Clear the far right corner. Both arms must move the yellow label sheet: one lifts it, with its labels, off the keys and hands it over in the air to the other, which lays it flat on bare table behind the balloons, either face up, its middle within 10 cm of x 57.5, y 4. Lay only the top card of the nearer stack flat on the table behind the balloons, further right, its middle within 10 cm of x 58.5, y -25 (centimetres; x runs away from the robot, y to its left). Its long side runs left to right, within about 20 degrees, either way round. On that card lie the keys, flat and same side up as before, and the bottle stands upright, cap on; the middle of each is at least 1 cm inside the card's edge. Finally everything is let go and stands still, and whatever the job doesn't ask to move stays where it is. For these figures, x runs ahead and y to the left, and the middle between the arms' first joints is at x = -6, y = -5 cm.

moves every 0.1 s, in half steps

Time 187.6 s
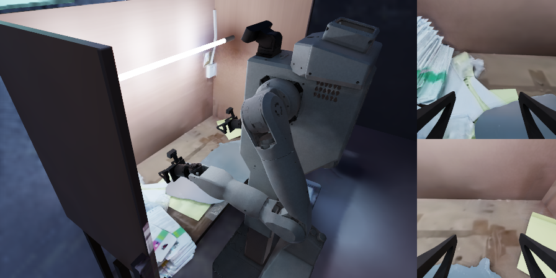C535 R520708587425536556559498581089e645696489 L448709483426539555559499580089e580695396

R498500501e498500501
R497500510506498498500e496502505
R491498514509494496500e490506513
R484500522515492494500e484510519
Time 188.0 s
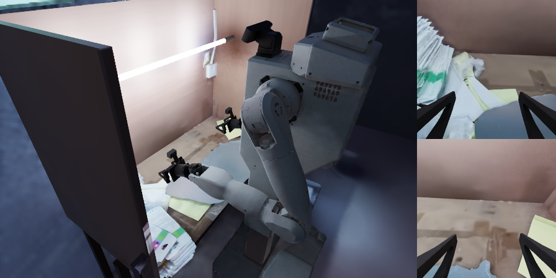C535 R518708588424535554556495583089e644697490 L448709483426539555559499580089e580695396

R480500530518490491500e478514524
R475500533520486490500e471516529
R471500539520484487500e466518535
R469504543524482485500e463518540
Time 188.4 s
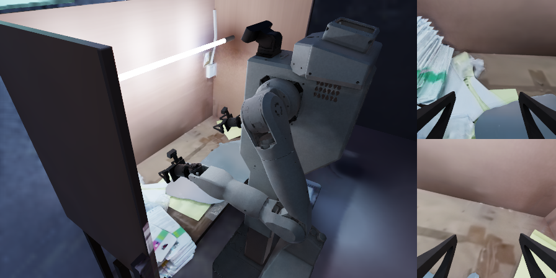C535 R513709593420535549545480587089e638700495 L448709483426539555559499580089e580695396

R467508547526482481500e459518545
R470514550525480477500e456518548
R470516554524480475500e451516551
R475520561523480471500e448516554
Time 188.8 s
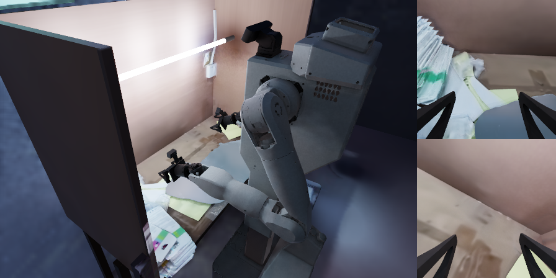C535 R506713601420542542525460588089e629703504 L448709483426539555559499580089e580695396

R480524564521480467500e446514555
R487526570519482466500e444510556
R495528574517486463500e444508559
R503530575515488459500e444504559
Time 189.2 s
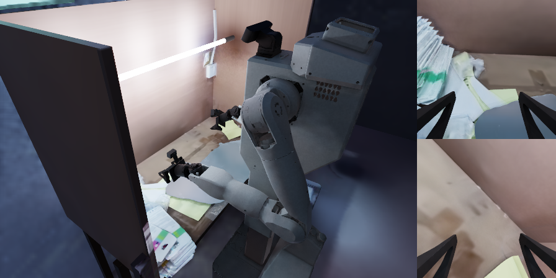C535 R505720613428559537500447585089e617705514 L448709483426539555559499580089e580695396

R513526578514488458500e443502557
R521522582511492457500e443498557
R528520581506496458500e444496556
R534516577504496458500e446494555
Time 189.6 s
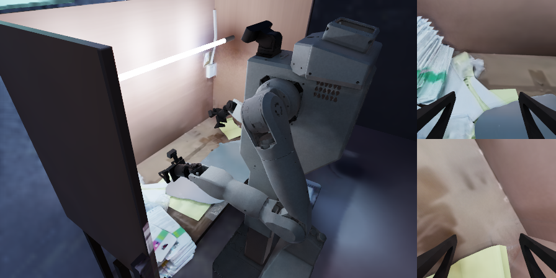C535 R510727626448578535477448582089e606705525 L448709483426539555559499580089e580695396

R541510576502500459500e449490552
R545502571501502462500e452490550
R548496564500504463500e457488546
R547494557499506466500e459488543
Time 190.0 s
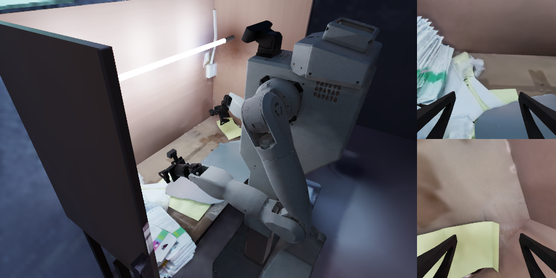C535 R520729638473590534465458584089e597703534 L448709483426539555559499580089e580695396

R544492550499506468500e464488539
R541490542497506472500e468488534
R536488535498506477500e474488529
R531488532500506483500e481490524
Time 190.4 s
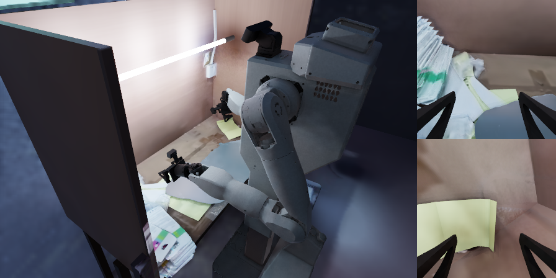C535 R527727644490594532462467586089e591701539 L448709483426539555559499580089e580695396

R524490522500504487500e486492518
R516494515500502490500e493496510
R510498510e498498507
R506498508
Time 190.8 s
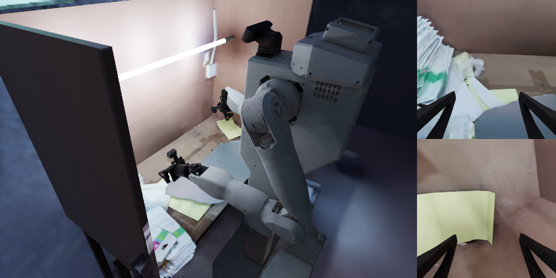C535 R529726647496595531461470587089e589700542 L448709483426539555559499580089e580695396

R506500508
R508500507
R506500505
R505500506
R504500505
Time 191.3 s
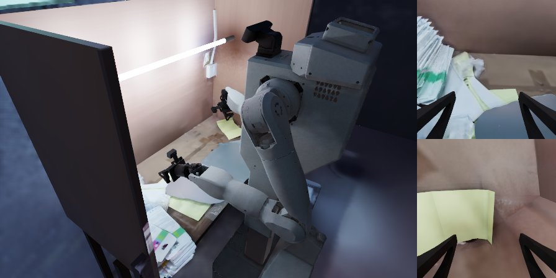C535 R530726647497595531461470587089e589700542 L448709483426539555559499580089e580695396

R504500502
hold
hold
R510530517490502497461
R518558534480504493461
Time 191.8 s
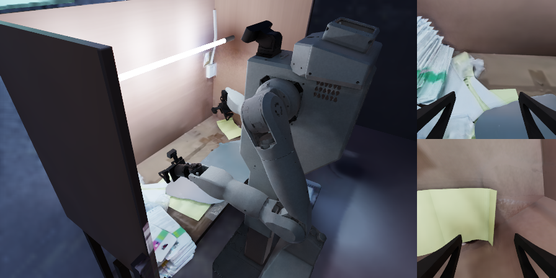C535 R532731649499596527461475588064e589699543 L448709483426539555559499580089e580695396

R516564535482504493463
R507548530490502497483
R498536514496500501493
R496536505
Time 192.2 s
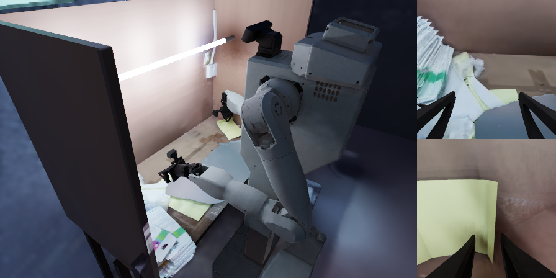C535 R534740654502598521462481591035e587697549 L448709483426539555559499580089e580695396

R497520500500500500464
R498508497500500500466
R496502498498500501481
R496500498
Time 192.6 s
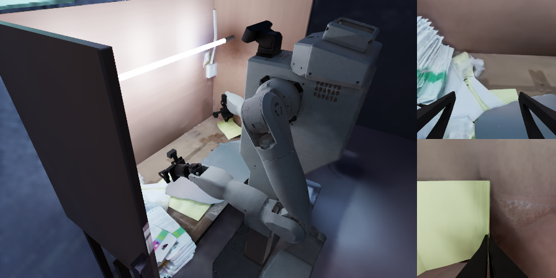C535 R534742654503598521462482591001e587697549 L448709483426539555559499580089e580695396

R496500498
R496500498
R495464494512500506499
R495426486526500511499
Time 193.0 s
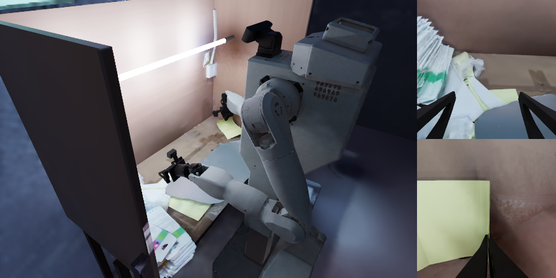C535 R533740654501597523462479590001e587697548 L448709483426539555559499580089e580695396

R497418485528500511499
R504442482522500506499
R504464485515500504499
R500468487512500506499
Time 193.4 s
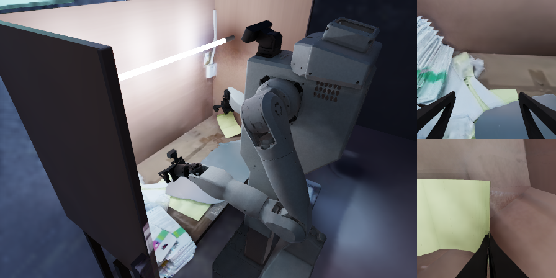C535 R533725652494592539464462585001e591700541 L448709483426539555559499580089e580695396

R501482494507500502499
R500496497
R502504499
hold
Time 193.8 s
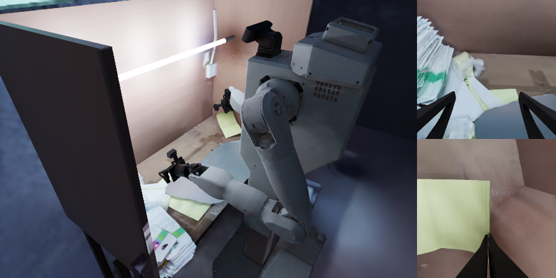C535 R533722652493590542465458584001e592701539 L448709483426539555559499580089e580695395

hold
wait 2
R497460480509502508499 L516490511499510508500
R495418459520502517499 L530478520499522518500
R491396444525502521499 L539476526497528522492
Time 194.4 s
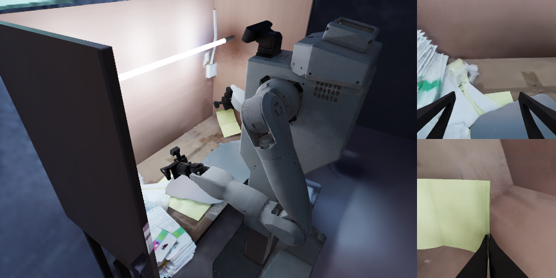C535 R532715649488587548468451581001e593702536 L450706487428534561565502576089e580695392

R493402440524502522499 L539480519497526522492
R487416428519490519499 L537478520497526522492
R485432412512478513499 L539476526497526522500
R480452398507466510499 L538476524497526522493
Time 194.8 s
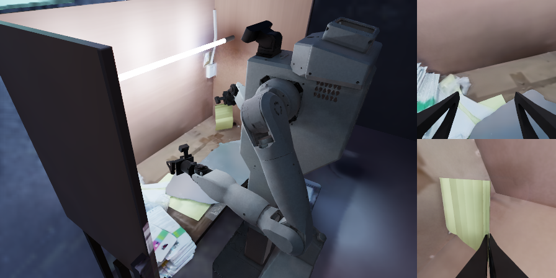C535 R529695632472576558469435570001e600705523 L459701492436523574577517562076e576691380

R479468394504460505499e571506462 L538474524498526521495
R479476391504458502499e577504470 L537476523497526522493
R482472394506456501499 L537476523497526522495
R486470396504458502499 L538476524497526522493
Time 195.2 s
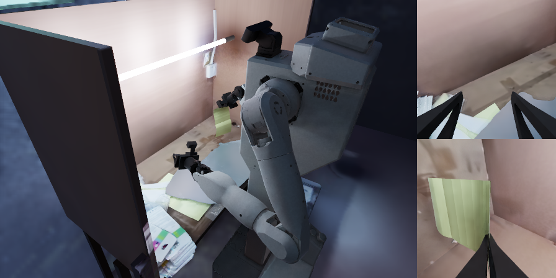C535 R523690610453574549452432556001e612706516 L466695497448514584583530547067e570688372

R479470394505458504499 L538476524497526522495
R472474391505456504499 L539476526498528521493
R473478393504456502499 L538474524499526523495
R467482398504462502499 L536472525498526524493
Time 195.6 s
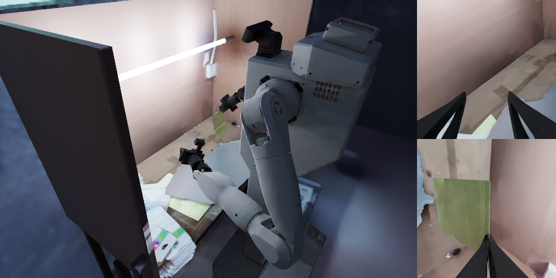C535 R517685588439572534439430537001e620705512 L474691502462509592585544531058e563686366

R458482399503468500499 L537470527498526524495
R449488401500470500499 L533470525498526524493
R444488404501470502499 L533472525499526523500
R442490408501472502499 L532474523498524521494
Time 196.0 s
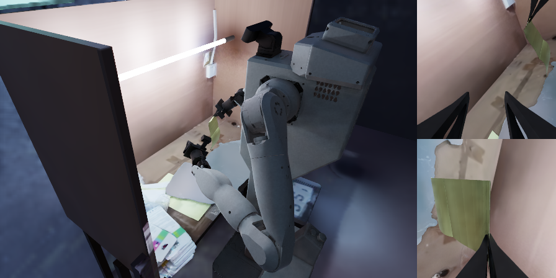C535 R508684570433571522433430524001e622705511 L481686506477505597581556517050e555686363

R439488408501472502499 L532474523498524521500
R440490412501474502499 L527478520499520518495
R440490415501474502499e469504515 L520482517499516516500
R449494431500478500499e471502519 L517486513500512513500
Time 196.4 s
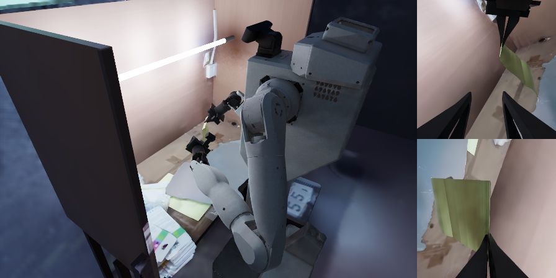C535 R496682549430571508430429510001e617705511 L486682510490504599576565505043e547685362

R458492446500482500499 L516486511500512510500
R471494464501488502499 L513488510500510507500
R476494468501490502499 L512490509500508507500
R487496482500494500499 L506494505499504506500
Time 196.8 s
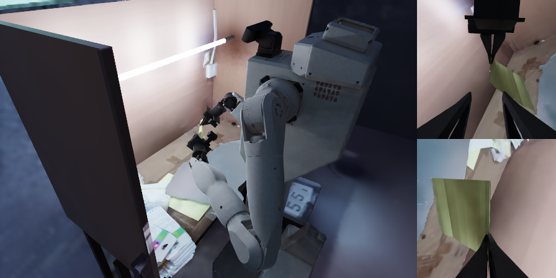C535 R489682540430571501429430502001e613706513 L489680512496504600572570500043e543686362

R494496495 L504498502
R497496502
hold
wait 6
L499498523
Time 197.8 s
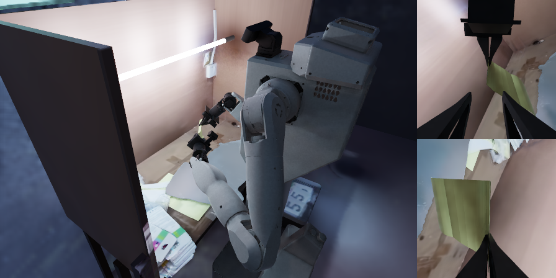C535 R489681539429571500429429502001e612706513 L490680512497504600571570499043e543686362

L502500546
L498494554
L492492550
L494496539
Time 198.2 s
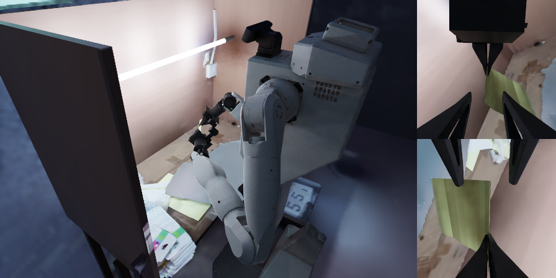C535 R489681539429571500429429502001e612706513 L491679522498504600571571499043e540691371

L497496532
L496498515502500499460
L496500505502500499460
L498502501500500500473
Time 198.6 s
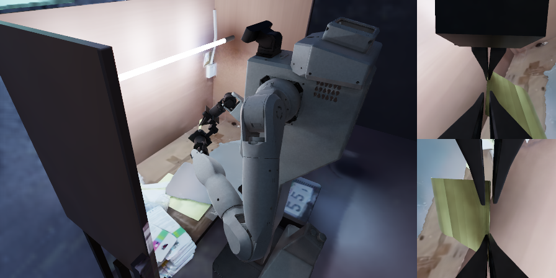C535 R489681539429571500429429502001e612706513 L491679526498504600571571499004e539693374

L498502501500500500493
hold
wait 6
R500500500500500500529
R500500500500500500529
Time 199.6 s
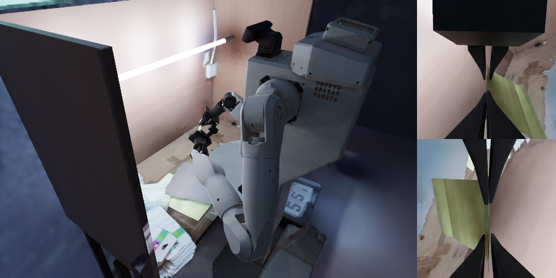C535 R489682539430571500429430501017e612706513 L491680526498504600571571498001e539693374

R500500500500500500521
hold
hold
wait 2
R528478521
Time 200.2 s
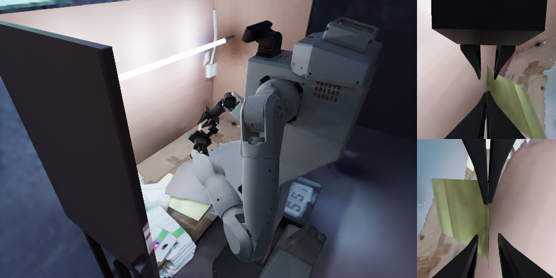C535 R489681540430571499429430502028e612706514 L491680526498504600571571498001e539693374

R558456544
R582468554512508496507
R591500542523514488507e584490533
R599528529524516482510e607484520 L459504495498484487500
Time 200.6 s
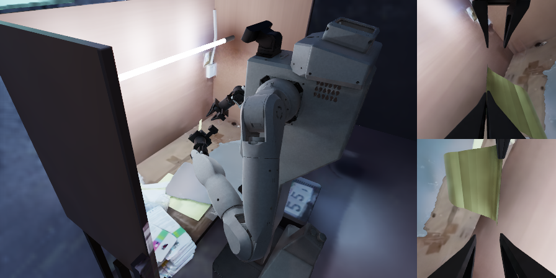C535 R504676550432573512427432500035e621704518 L489680525497505600572570499001e540693375

R604536533526518481507 L418508491497470475500
R602538534524520482509 L398510490497464472500
R601538530523518483507 L404514491496464471500
R601538530524518482510 L405514496496464471500
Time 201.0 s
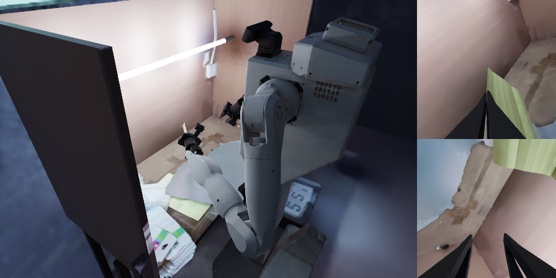C535 R524682558445576534419441500046e642700517 L470683523474512596582555516001e544697382

R604538530524518482507 L404510501499464471500
R601536530523518481510 L401514514504468472500
R605536532523518481507 L398522523507470472500
R603536528524518482510 L398532530509468471500
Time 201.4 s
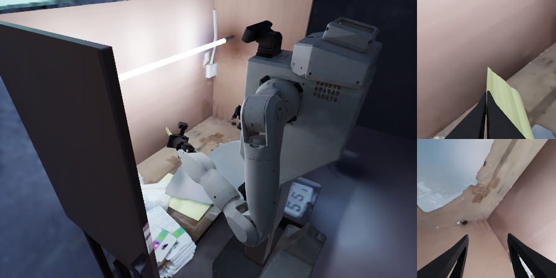C535 R541688564457574552414449502055e660692514 L453687525457518589586539533001e545702395

R606538529524518482507 L401532531509468471500
R609542529525520479510e596428471 L415548513511470472500
R613542531525520477507e588428477 L422560493515472474500
R609544526521520472510 L438578466515474477500
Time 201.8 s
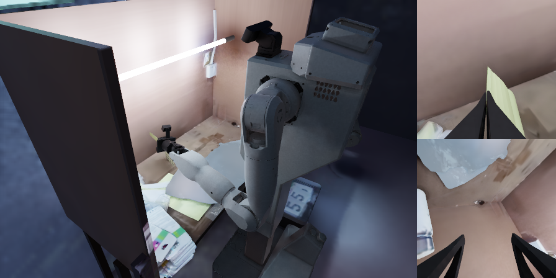C535 R563694572477566571409460507068e678679509 L432697526441520578581517557001e547705414

R604548523517520470508 L455594456515478479500
R595546517512520466511 L467598455516480481500
R590544518511520464508e524476509 L471606457515480479500
R577540517511518467509e518482514 L478604467515482479500
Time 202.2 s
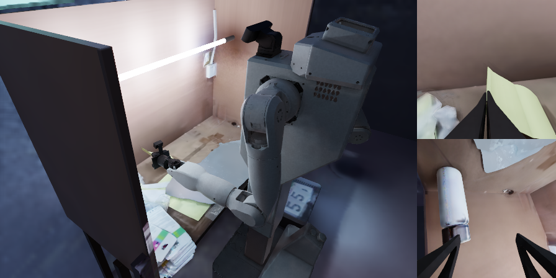C535 R582702576503561579404481519080e685673506 L423716517433520571573500569001e552705420

R570536518509514468506 L483598473516484481500
R557528510507512475507 L491582484509490488500e495500496
R546526506505510479505 L496568491504496495500e483500480
R535518504504506485505 L499552496
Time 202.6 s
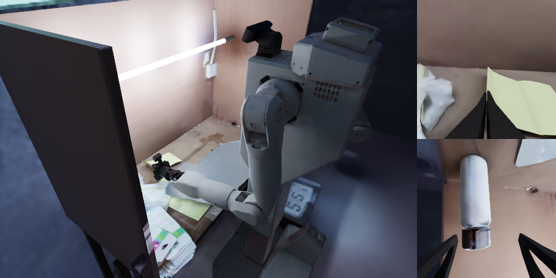C535 R592708579519556581404495526087e686671507 L423733515430522568568490573001e553705421

R528514504503504488500 L490538487
R518508501502504493500 L494518495
R508504501 L496504498
L496498498
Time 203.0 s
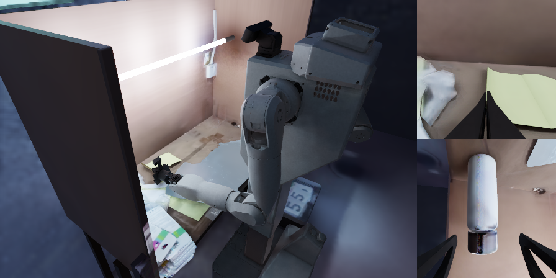C535 R594709579523554581404498528088e686671507 L422737514430522568568490573001e552705421

L497496500
hold
hold
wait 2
L500500500502500499530
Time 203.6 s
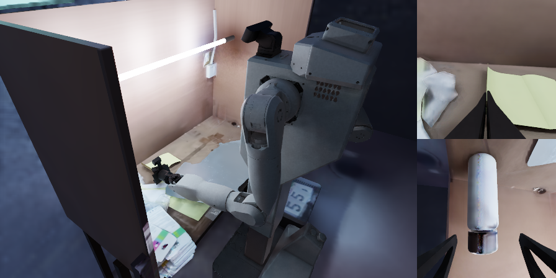C535 R595709579523554581404498528088e686671507 L422736514430522568568490573005e552705421

L500500500502500499530
L500500500500500500521
hold
hold
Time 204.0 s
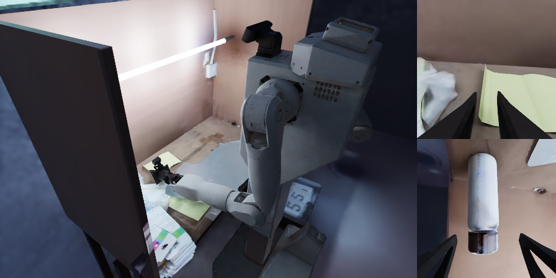C535 R595709579523554581404499528088e686671507 L422736514430522568568489573029e553705420

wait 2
L524480472
L550460446
L559460414489500508500
L557482398476500511500
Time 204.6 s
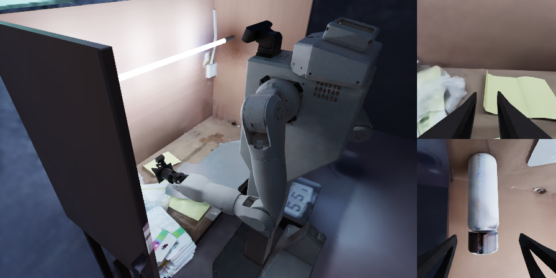C535 R595709579523554581404499528088e686671507 L429727504429520568568495573029e560703411

L548484393469500515500
L538474390470500520500e537466388
L539474394470502520500e534460388
L539474394470502520500
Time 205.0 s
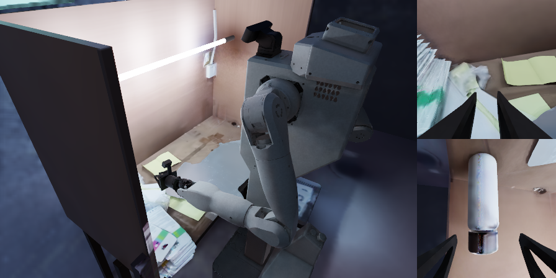C535 R595709579523554581404499528088e687671507 L436721482426524563567519572029e568697390

L538476393469500518500
L543478396469502518500
L543480396470502520500
L540484393467502519500
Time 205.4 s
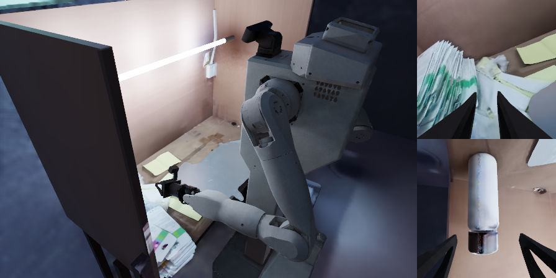C535 R595709579523554581404499528088e687671507 L442715461422525557562544565029e576686372

L543494394465504521500
L542498395464508522500
L542506392461508521500
L541508390461508521500e557430456
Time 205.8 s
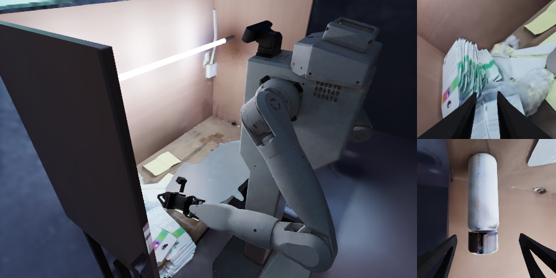C535 R595709579523554581404499528088e687671507 L448713440420526554554569547029e583672358

L544510391463508520500e568438477
L544510391465504521500
L547512396465506521500
L545512392463506520500e605500584
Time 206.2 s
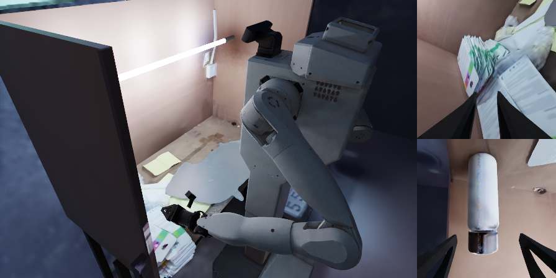C535 R595709579523554581404499528088e687671507 L455713420419525552544586526029e595663355

L540512379462504526500e610522618
L548516370456506528500e598520616
L554534358454508529500e577512595
L557548348456506528500e556506568
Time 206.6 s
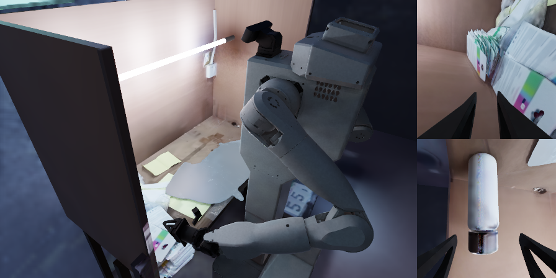C535 R595709579523554581404499528088e687671507 L459713405417522552529595506029e606665368

L555568370465506521500e529510546
L543572404476506515500
L514564448489504508500
L489554468e469540515
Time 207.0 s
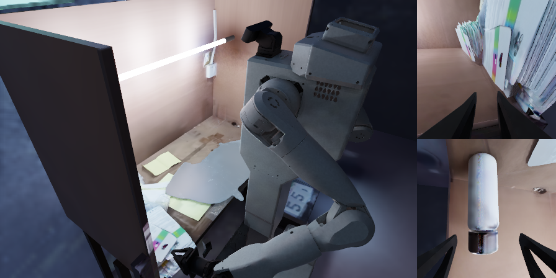C535 R595709579523554581404499528088e687671507 L468727382416522550517598486029e609666373

L478540484501502502495e469546525
L478530491502500503495
L493520500
L500510500
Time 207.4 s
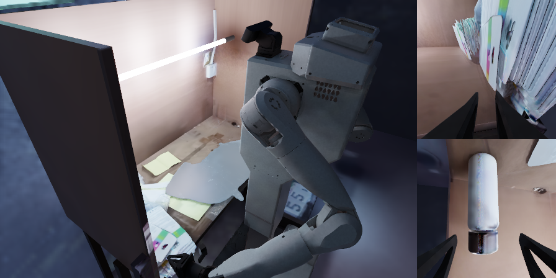C535 R595709579523554581404499528088e687671507 L464732380416520551515598487024e604673376

L503504498
hold
hold
R515522521 L484514502500500497500
R530544540 L466526505503500498500
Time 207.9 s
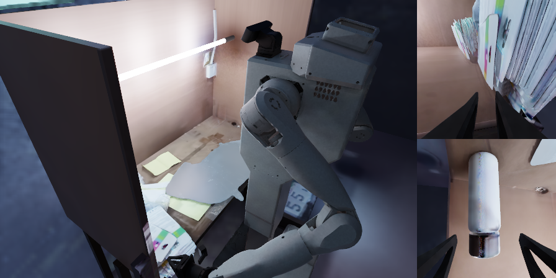C535 R596710581523554581404498529088e687671507 L464733380416521550516598487024e604673376

R531548549 L460522513503500498495
R522538546 L458508524503500500495
R510526540 L468500521
R507520532 L475502516
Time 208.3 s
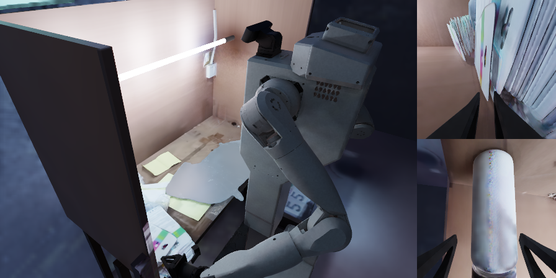C535 R602719590524554581404500529088e689668511 L456737383417521551517598488020e598678376

R500510517500498500460e502496523 L484502509500500500481e491514512
R499502508500498500460e503496518 L494500505500500500481e496508511
R497500502500498500460 L498500501501498502494
R497500500501500502460
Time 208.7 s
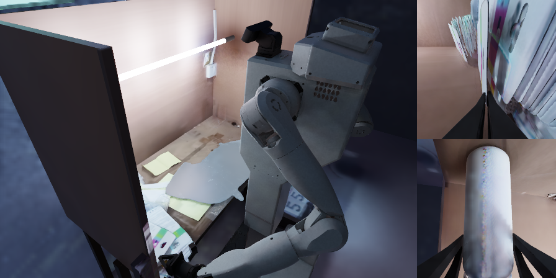C535 R602720592523553581404500528065e689668513 L454736384416519551516598489003e596680377

R496500501501500502460 L502504499
R497500500500500500460 L502506499
R496482501 L503480500
R492462503 L503454500
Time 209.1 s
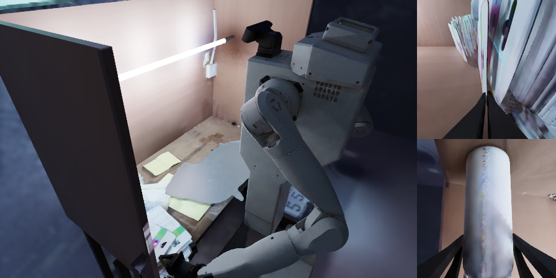C535 R602720592524554581404500528065e689668513 L454735384416520551517598489003e597680378

R483452507501496502490 L512440496502500503498
R470444517504492502490 L524440489504502505498
R459448523504488502490 L547466480
R448452524505486504490 L561482472501502502499
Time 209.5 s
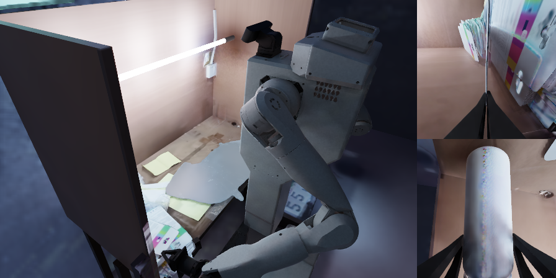C535 R598713592521556580403501524065e689668516 L458725383417519552515598488002e602675377

R440458527507482502490 L562486479505506504499
R433466527506480501490 L556486488505512504499
R439472525504482502490 L538486507505522504499
R446472525505484504490 L523486521506528505499
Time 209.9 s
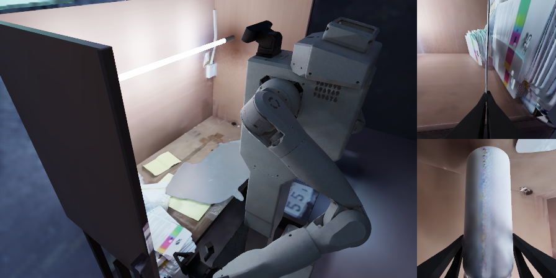C535 R586709597510556583401500511065e686671525 L470723381422515561511599491002e607668373

R457476522504488502490 L507486522506526505499
R462480516503490500490 L503488520505520504499
R467480517506490501490 L503490518502514503499
R472480516506492501490 L503490515502512503499
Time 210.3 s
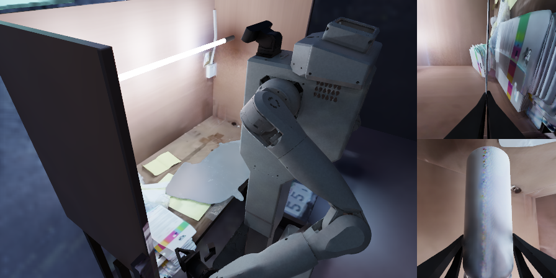C535 R579707599504556583400500504065e683672530 L471721384431512571508599491002e604667367

R483484510504496502490 L502492506504508502499
R490486507 L500494503
R495486506 L498496501
R496486505 L500496503
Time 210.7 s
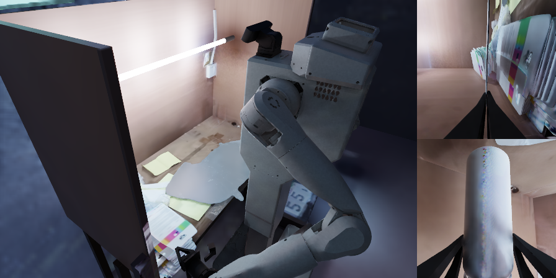C535 R578707599503556583400500503065e683673531 L472721385432511573508599492002e603666366

R496486505 L500496503
R496486505 L500494503
R498488507 L498496501
R499490506
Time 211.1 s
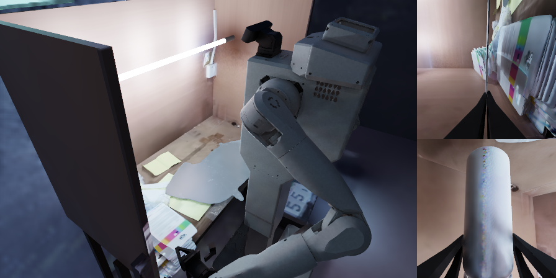C535 R578706599502555583400500503065e683673531 L472721385432510573507599492002e603666366

R500494503
hold
hold
hold
R476500508500492500490 L520500550500520500499
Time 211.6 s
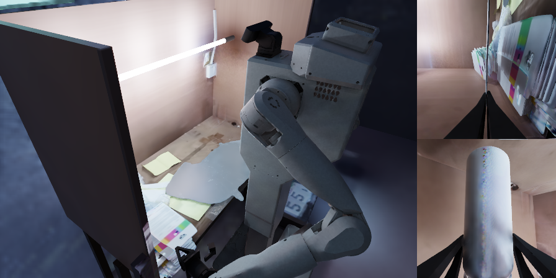C535 R578705600502554584400500502065e682673532 L472721386434510574507600493002e603666365

R453500517500486500490 L540500597500540500499
R439500522500484500490 L538500621497546500499
R441498524502486499490 L520490617498540501499
R439500522500484500490 L494484624498530501499e454502464
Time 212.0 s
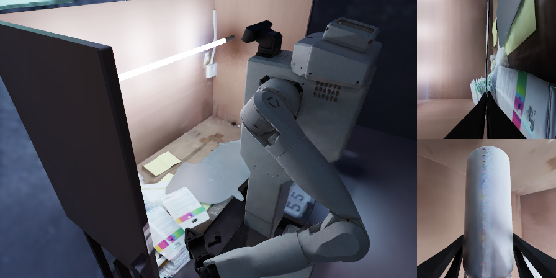C535 R566705604493554584400500491065e677676539 L480722410458512590506599490002e598664359

R441502521500484500490e471506551 L479482633497522502499e448514474
R442500523500484500490e471504551 L468476638498520504499
R442500523500484500490 L461472636498518504499
R443496524500486500490 L461474639500516503499e418536486
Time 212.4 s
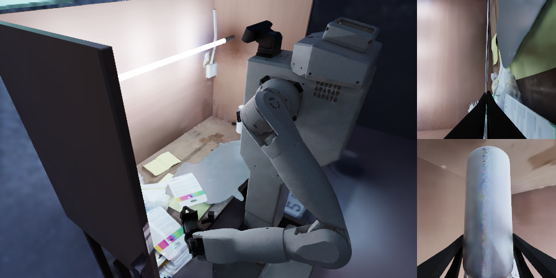C535 R556705607484554583402500481065e672677547 L476720433469515594505599485002e590669358

R444500522500486500490 L466474642501518502499e397528472
R442500523500484500490 L463478642497520502499e379530470
R444500522500484500490 L457476644495522504499e370540489
R453500520500488500490 L454464646499520506499
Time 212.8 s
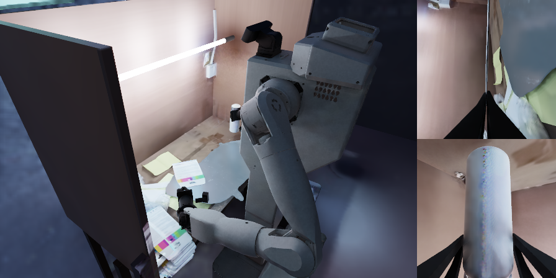C535 R544705611474554580405500469065e666679554 L471717464484517597504598483002e568676355

R460498517500492500490 L456466639499518506499
R465500513500492500490 L457472644498518504499e359542527
R462502513500490500490 L461474656498520501499e339538532
R471502511500492500490 L454476660495522504499e327538548
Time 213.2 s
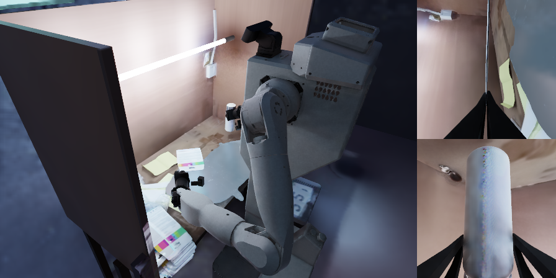C535 R536705614469554578407500463065e661680557 L468714487495518598503598482002e549684361

R478500511498494501490 L440468668496522505499e327544578
R482500509 L447472691495524504499e324550608
R480504507499496498490 L452480712494528502499e320550633
R488502504 L455488722494530502499e316546651
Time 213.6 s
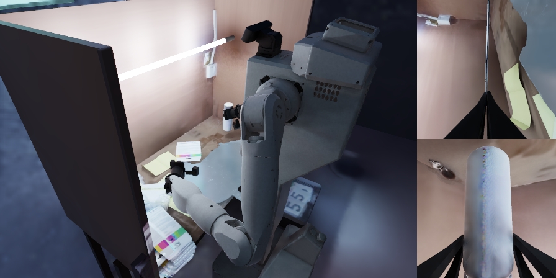C535 R533705615467554578408500461065e659680559 L464713502502519598501598481002e534689368

R494500502 L456494734495534504499e309538669
R500502500 L462504745495538504499e305530687
L466512754494542505499e302522703
L472522765495546506499e301510722
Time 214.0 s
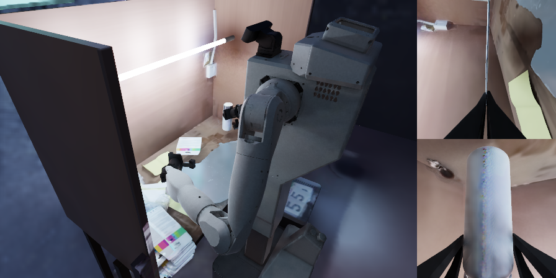C535 R532705616466554577408500460065e659680560 L461715521511520597499598480002e519693381

L476528777495548506499e301500742
L480534789495552506499e301486762
L481540797493554508499e300470782
L481542807494556509499e301452803
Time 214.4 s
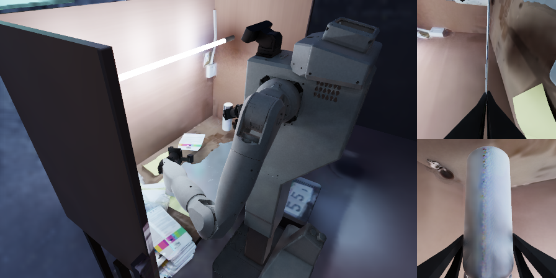C535 R532705616466554577408500460065e659680560 L460719539522520596498598480002e507695396

L483546816493558510499e305432828
L484550825493562510499e312410858
L483554833491564512499e321384891
L481572807491558512499e341374884
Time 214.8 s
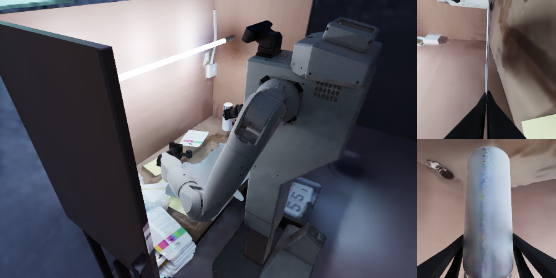C535 R533705616466554577408500460065e659680560 L461723554531519593497598481002e498694411

L479588781492554513499e362366883
L476596744478548521514e377368842
L472602705466542528508e392372801
L463592669459536533508e403376759
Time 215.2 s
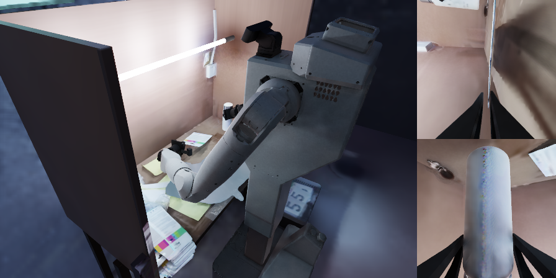C535 R533705616466554577408500460065e659680560 L464734573542522588495598479010e489689434

L455580635455530536500e413384719
L450564607457524536505e426394679
L448548581461518534505e439408642
L440526544471512529500e442424590
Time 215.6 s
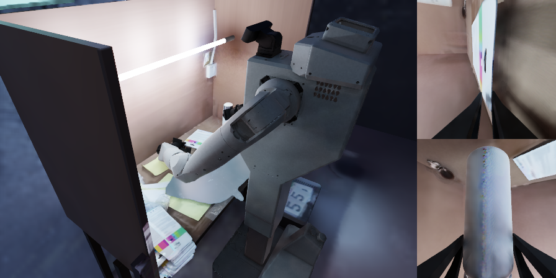C535 R533705616466554577408500460065e659680560 L463744584548539579482592465014e481681450

L437504512481506521500e446440542
L440472482491502512506e448460486
L445454456499498506506
L457436435501494502514
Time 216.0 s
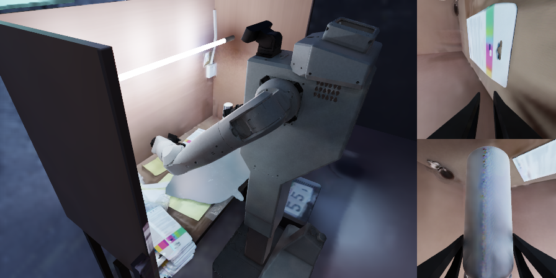C535 R533705616466554577408500460065e659680560 L455738584547546575475589461019e473673451

L476428423500494500511
L496418421506486495506e459480361
L498416420511476494500e465478352
L500424423509476496500e478478362
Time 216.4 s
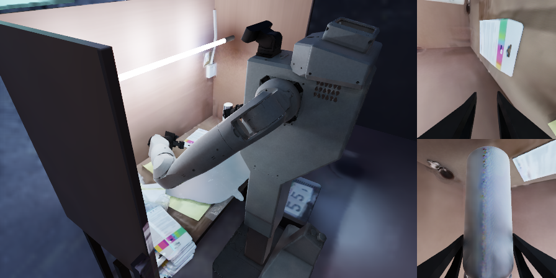C535 R533705616466554577408500460065e659680560 L453723570540542581481591462029e467671427

L501426427509476496500e489482374
L502446439506482498500e495486402
L500466453503488498500
L496488478502492499500
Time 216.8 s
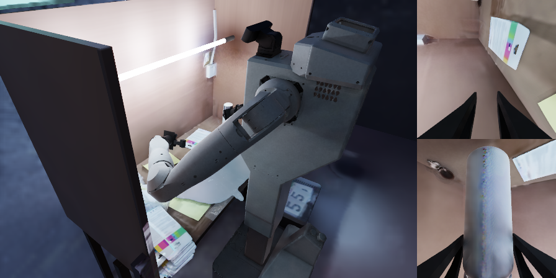C535 R533705616466554577408500460065e659680560 L453713560532538587486592464029e465668411

L502496496
L502498503
L501498504
L501496504
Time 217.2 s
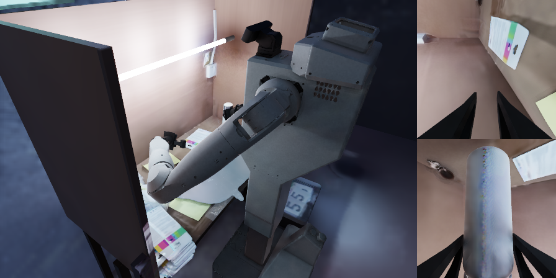C535 R533705616466554577408500460065e659680560 L453714559531538587487592464029e465669409

L500496503
L498496501
hold
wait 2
R454502484500492500490
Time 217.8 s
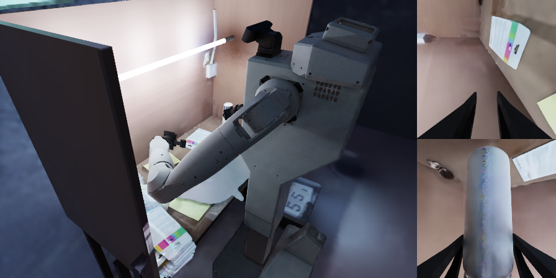C535 R532705615466554577409501460065e657681560 L453713559531538587487593464029e465669409

R410504469500484500490
R379496465500480503490
R377490464501480504490
R383488472502484503490
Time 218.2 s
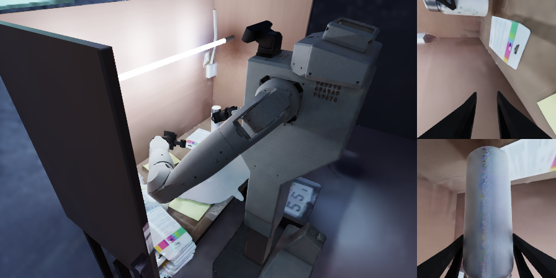C535 R510707608456555571415500447065e642687562 L453713559531538587487593464029e465669409

R383492470501484502490
R385498468500482503490
R387500464500482503490e413512517
R412510475501490502490e429506515
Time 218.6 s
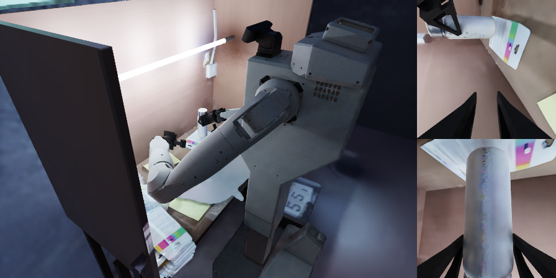C535 R489709600447555565422499437065e626691563 L453713559531538587487593465029e465669409

R428516486501494502490
R450518497
R463520490
R479510488
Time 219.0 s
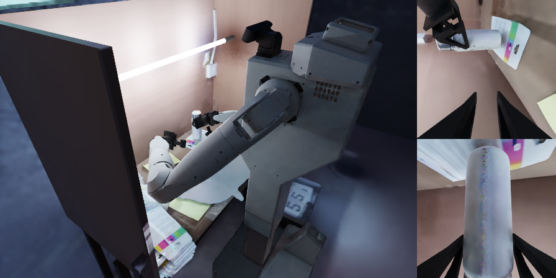C535 R481712600447554565422500437065e618692564 L453713559531538587487593465029e465669409

R487502490e494496509
R494496495e500494513
R498496501
R501496504
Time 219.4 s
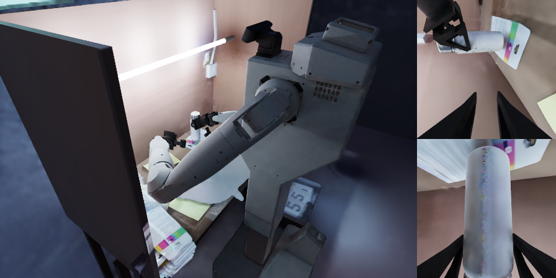C535 R479713599446554564423499436065e617692564 L453713559531538587487593465029e465669409

hold
hold
hold
R498510497
R496520495
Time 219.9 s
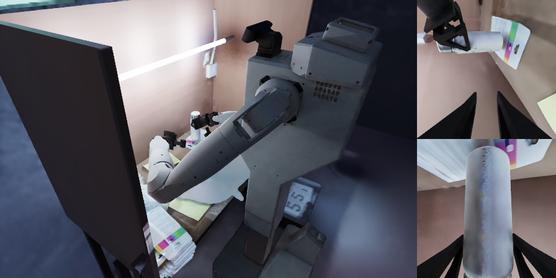C535 R479713599446554565423500436065e617692565 L453713559531538587487593465029e465669409

R498530494
R497530492e500494513
R497518492500498500525e501492514
R497504500500498500525
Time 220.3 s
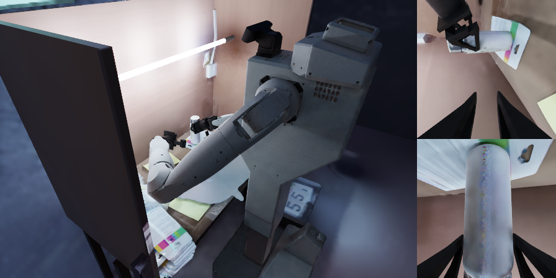C535 R478717597445554564423499436076e617691565 L453713559531538587487593465029e465669409

R501494512501500502522
R504508502498500497505
R506518495
R504518492
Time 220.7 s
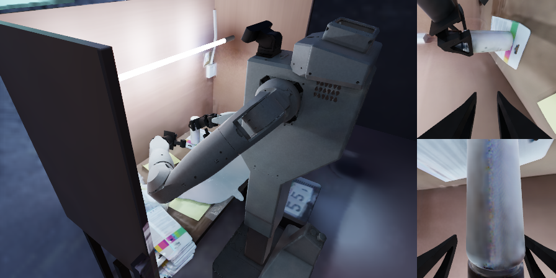C535 R478714600445551566423499436088e616691566 L453713559531538587487593465029e465669409

R505516494
R504512495
R502508496
R502504499
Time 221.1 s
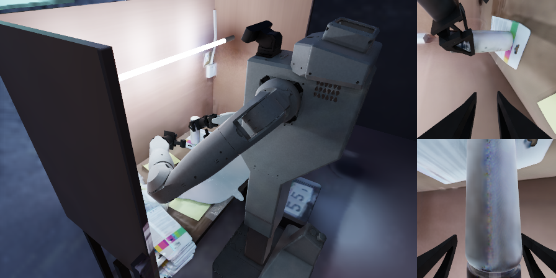C535 R478715599445552565423499436088e617691566 L453713559531538587487593465029e465669409

R502502499
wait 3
R526476471
R550452440
R564450435496500511500
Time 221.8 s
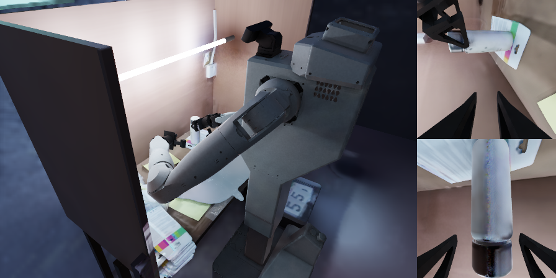C535 R484709591445552565423498436088e622691565 L453713559531538587487593465029e465669409

R571462455489504518500
R578488497479514535500
R569504519475516543500e598480485
R551514519481512531500e572482489
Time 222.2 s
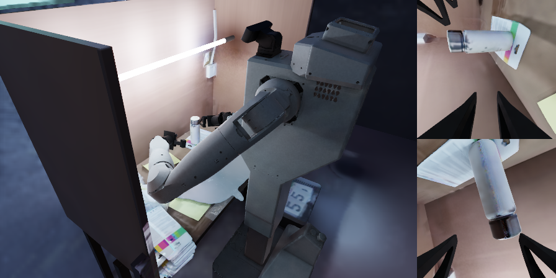C535 R496706591438547563422471445088e638689561 L453713559531538587487593465029e465669409

R552516516483512527500
R534506512485508526500
R540502520484512532500
R534508512485508523500
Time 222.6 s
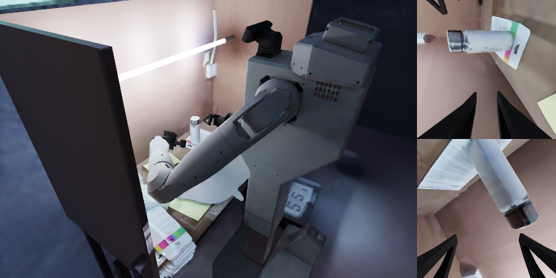C535 R502707594433541562426450454088e647687558 L453713559531538587487593465029e465669409

R546514516481512529500
R536508511485508523500
R545506524483512530500
R533510511485508523500
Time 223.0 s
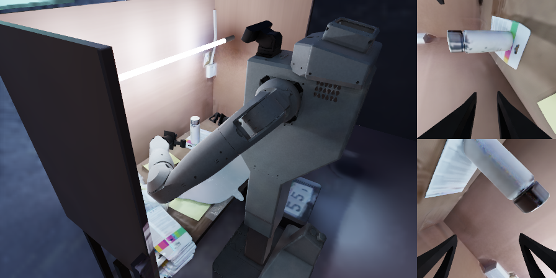C535 R510708598429534562437430467088e657685552 L453713559531538587487593465029e465669409

R549514523481514531500
R555516524469516545500
R566518538460520550500
R563532528453516544500
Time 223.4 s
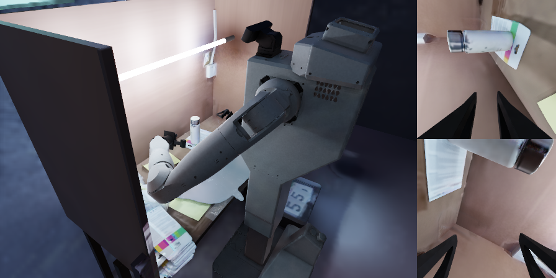C535 R519708605427525563458410487088e664685542 L453713559531538587487593465029e465669409

R554528522454512546500
R550522528454514546500
R551522532454514546500
R550520530456514548500
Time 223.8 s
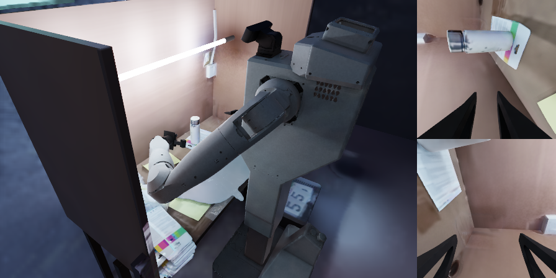C535 R530712611423519562497403525088e665688524 L453713559531538587487593465029e465669409

R548522532456514548500
R547524533456514548500
R544522532453520540500
R541520532451528534500
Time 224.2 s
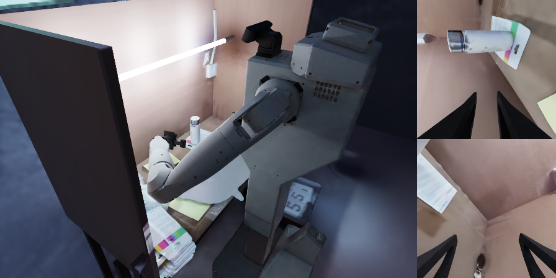C535 R539716618426516565530421554088e660692512 L453713559531538587487593465029e465669409

R536518528449530532500e441530427
R533516528447530532500e432530431
R529512533448530534500
R529508536451530534500
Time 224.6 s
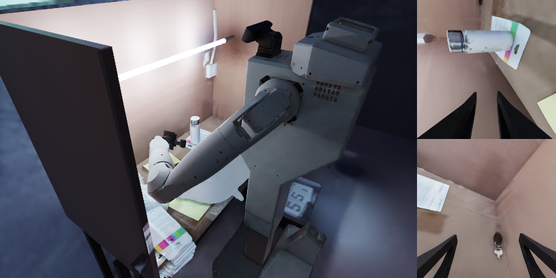C535 R547721624435528571558456569088e649697500 L453713559531538587487593465029e465669409

R527518537450530527493
R527524540449532522493
R516528538458526514480
R507528537466522505484
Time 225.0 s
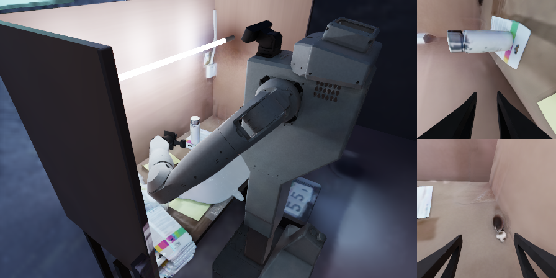C535 R553727631446544571575487565069e636701497 L453713559531538587487593465029e465669409

R507526530473516500484
R507516527480514500492
R504512519486510501490
R502512513488508501495
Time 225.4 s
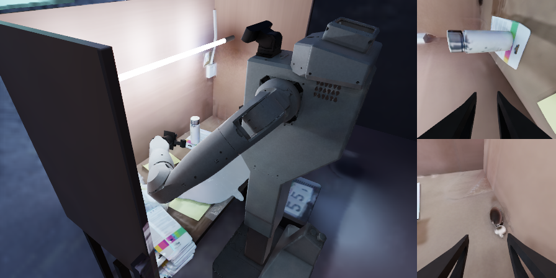C535 R554730635451554568579495561055e630703501 L453713559531538587487593465029e465669409

R502506509494504499500e500502513
R502500506e507500510
R501498504
hold
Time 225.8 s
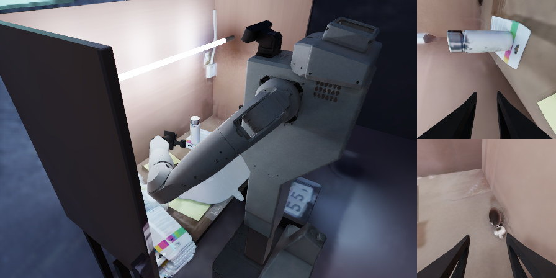C535 R554731636452555568580497559052e629703503 L453713559531538587487593465029e465669409

hold
hold
R493518528506506501493
R483534555512510503493
R478538558511510504491
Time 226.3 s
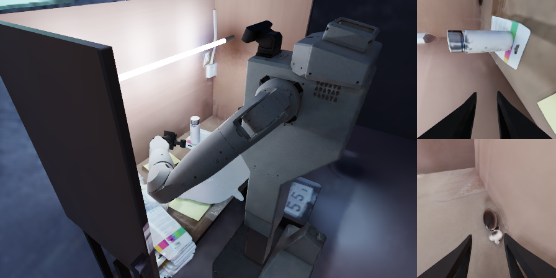C535 R553737642455552572583495556044e626704505 L453713559531538587487593465029e465669409

R476524552511508504495
R481516539510506503495
R485514531507506502500
R495510516
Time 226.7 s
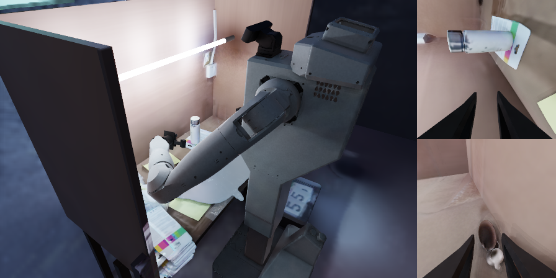C535 R550741649457547577586494551039e620705509 L453713559531538587487593465029e465669409

R496502505e504500509
Re509500506
R497496502
R501498502
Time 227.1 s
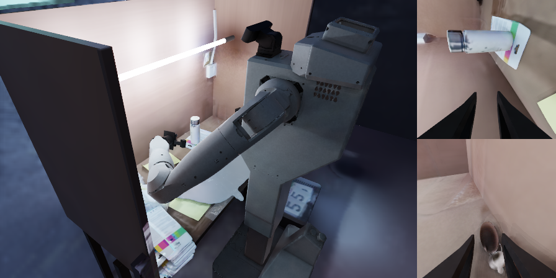C535 R549741650457547577586494551039e620705510 L453713559531538587487593465029e465669409

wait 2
R499506506
R496514515
R493518518
R489518516
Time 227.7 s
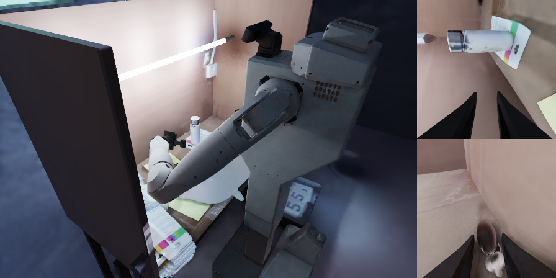C535 R549745651458548577586493551039e619705512 L453713559531538587487593465029e465669409

R483510515
R483510515
R487506510500498500461
R492504503500498500461
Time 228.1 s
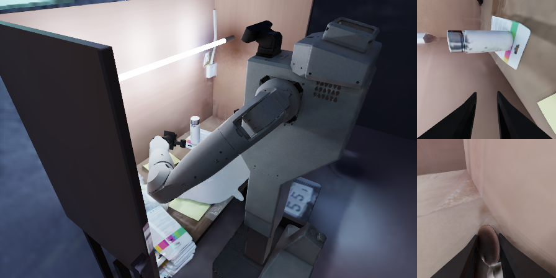C535 R547746654458547577586494551030e617705514 L453713559531538587487593465029e465669409

R497498502500500500471
R498500501500500500471
R497500500500500500471
R492478496
R487458492
R483448490
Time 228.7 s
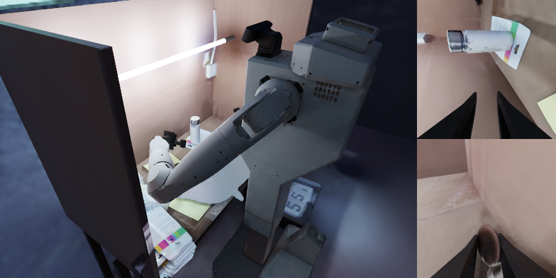C535 R546741653457547577586494551030e618705514 L453713559531538587487593465029e465669409

R484454492
R488470491
R491476494
R495486496
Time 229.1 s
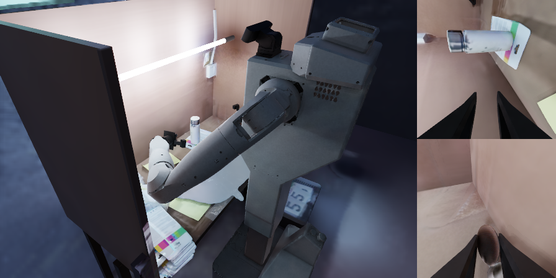C535 R544735652457547577586494551030e617705513 L453713559531538587487593465029e465669409

R496494498
hold
hold
R453500473500486500490
R406500450500474500490
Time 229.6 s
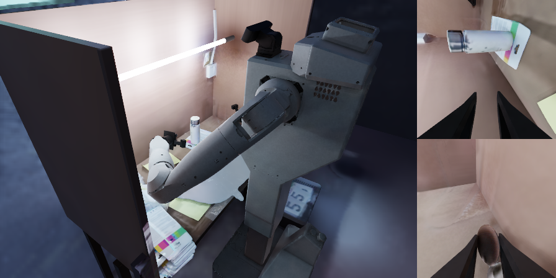C535 R542735651456547577585493553030e617705513 L453713559531538587487593465029e465669409

R381500436498468501490
R388498443500470500490
R392494448503470500490
R392492451503470500490e473502517
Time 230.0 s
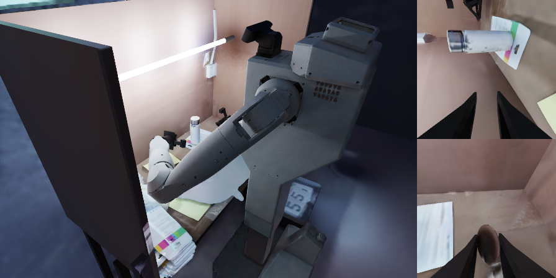C535 R515735635437547562568494573030e615705515 L453713559531538587487593465029e465669409

R390494449501470502490e465502516
R386494447500472503490
R398504453501476502490
R420514469503482500490
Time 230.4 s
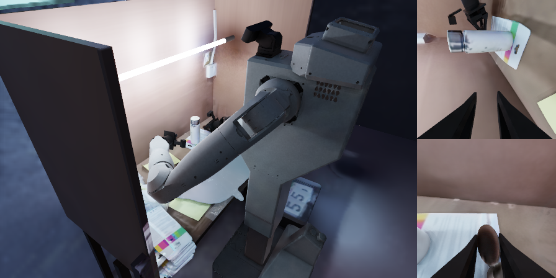C535 R493736623426546548552495585030e609706518 L453713559531538587487593465029e465669409

R454532489500492500490
R474542499
R487538502
R493530500
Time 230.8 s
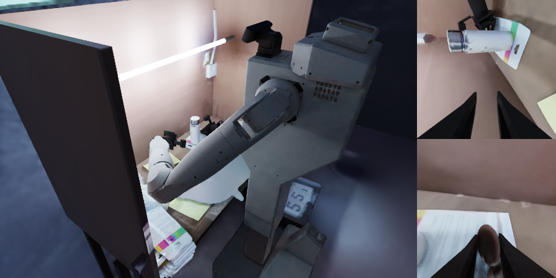C535 R489744622425547547550494586030e606705520 L453713559531538587487593465029e465669409

R494514499500500500517
R496502501500500500517
R497496502500500500516
R498496501
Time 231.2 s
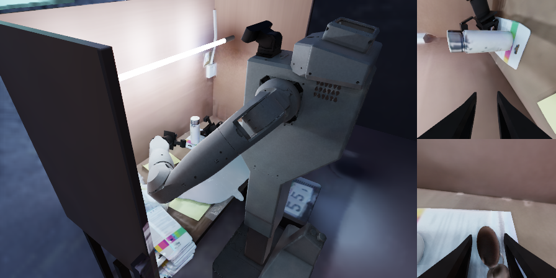C535 R488745622425547547550494586045e605705520 L453713559531538587487593465029e465669409

hold
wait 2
R514468489
R532438479
R551414478502498499500
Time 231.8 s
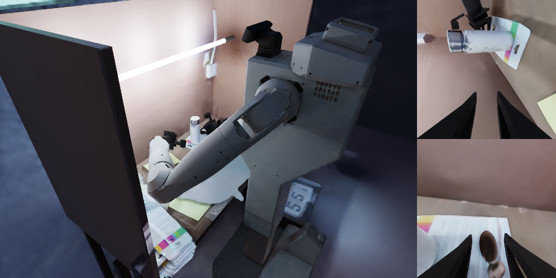C535 R490735620425546547550494586045e608705518 L453713559531538587487593465029e465669409

R571426478497500492500
R578430485494500489500e548498474
R577428486494500489500e542498479
R559434489497502492500
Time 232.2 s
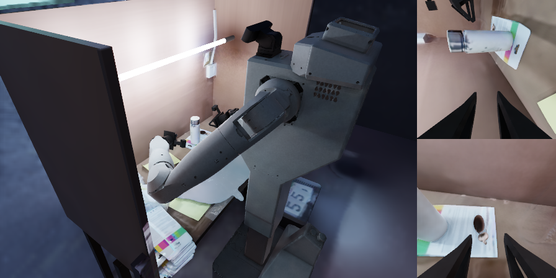C535 R505721617429554545550494586045e618705514 L453713559531538587487593465029e465669409

R544448485496500495500
R534464489496500495500
R532474496
R519488499
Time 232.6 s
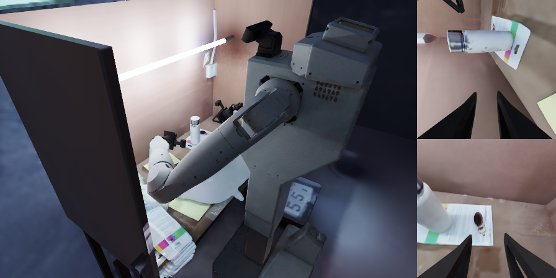C535 R511713615430556545550493586045e622705514 L453713559531538587487593465029e465669409

R508498497
hold
hold
hold
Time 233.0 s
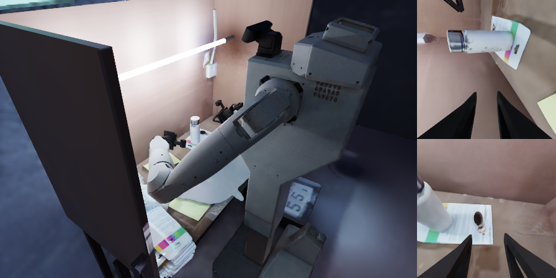C535 R511713615430556545550494586045e622705513 L453713559531538587487593465029e465669409

hold
hold
hold
hold
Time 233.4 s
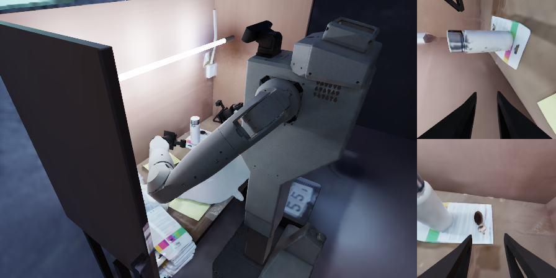C535 R511713615430556544550494586045e623705513 L453713559531538587487593465029e465669409

hold
hold
hold
hold
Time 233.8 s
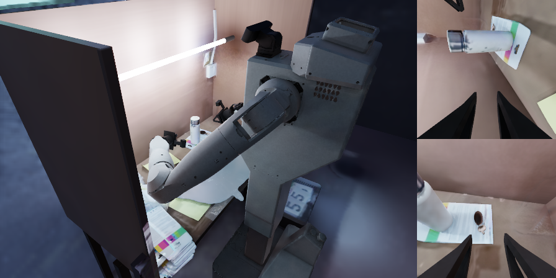C535 R511713615430556544550494586045e623705513 L453713559531538587487593465029e465669409

done
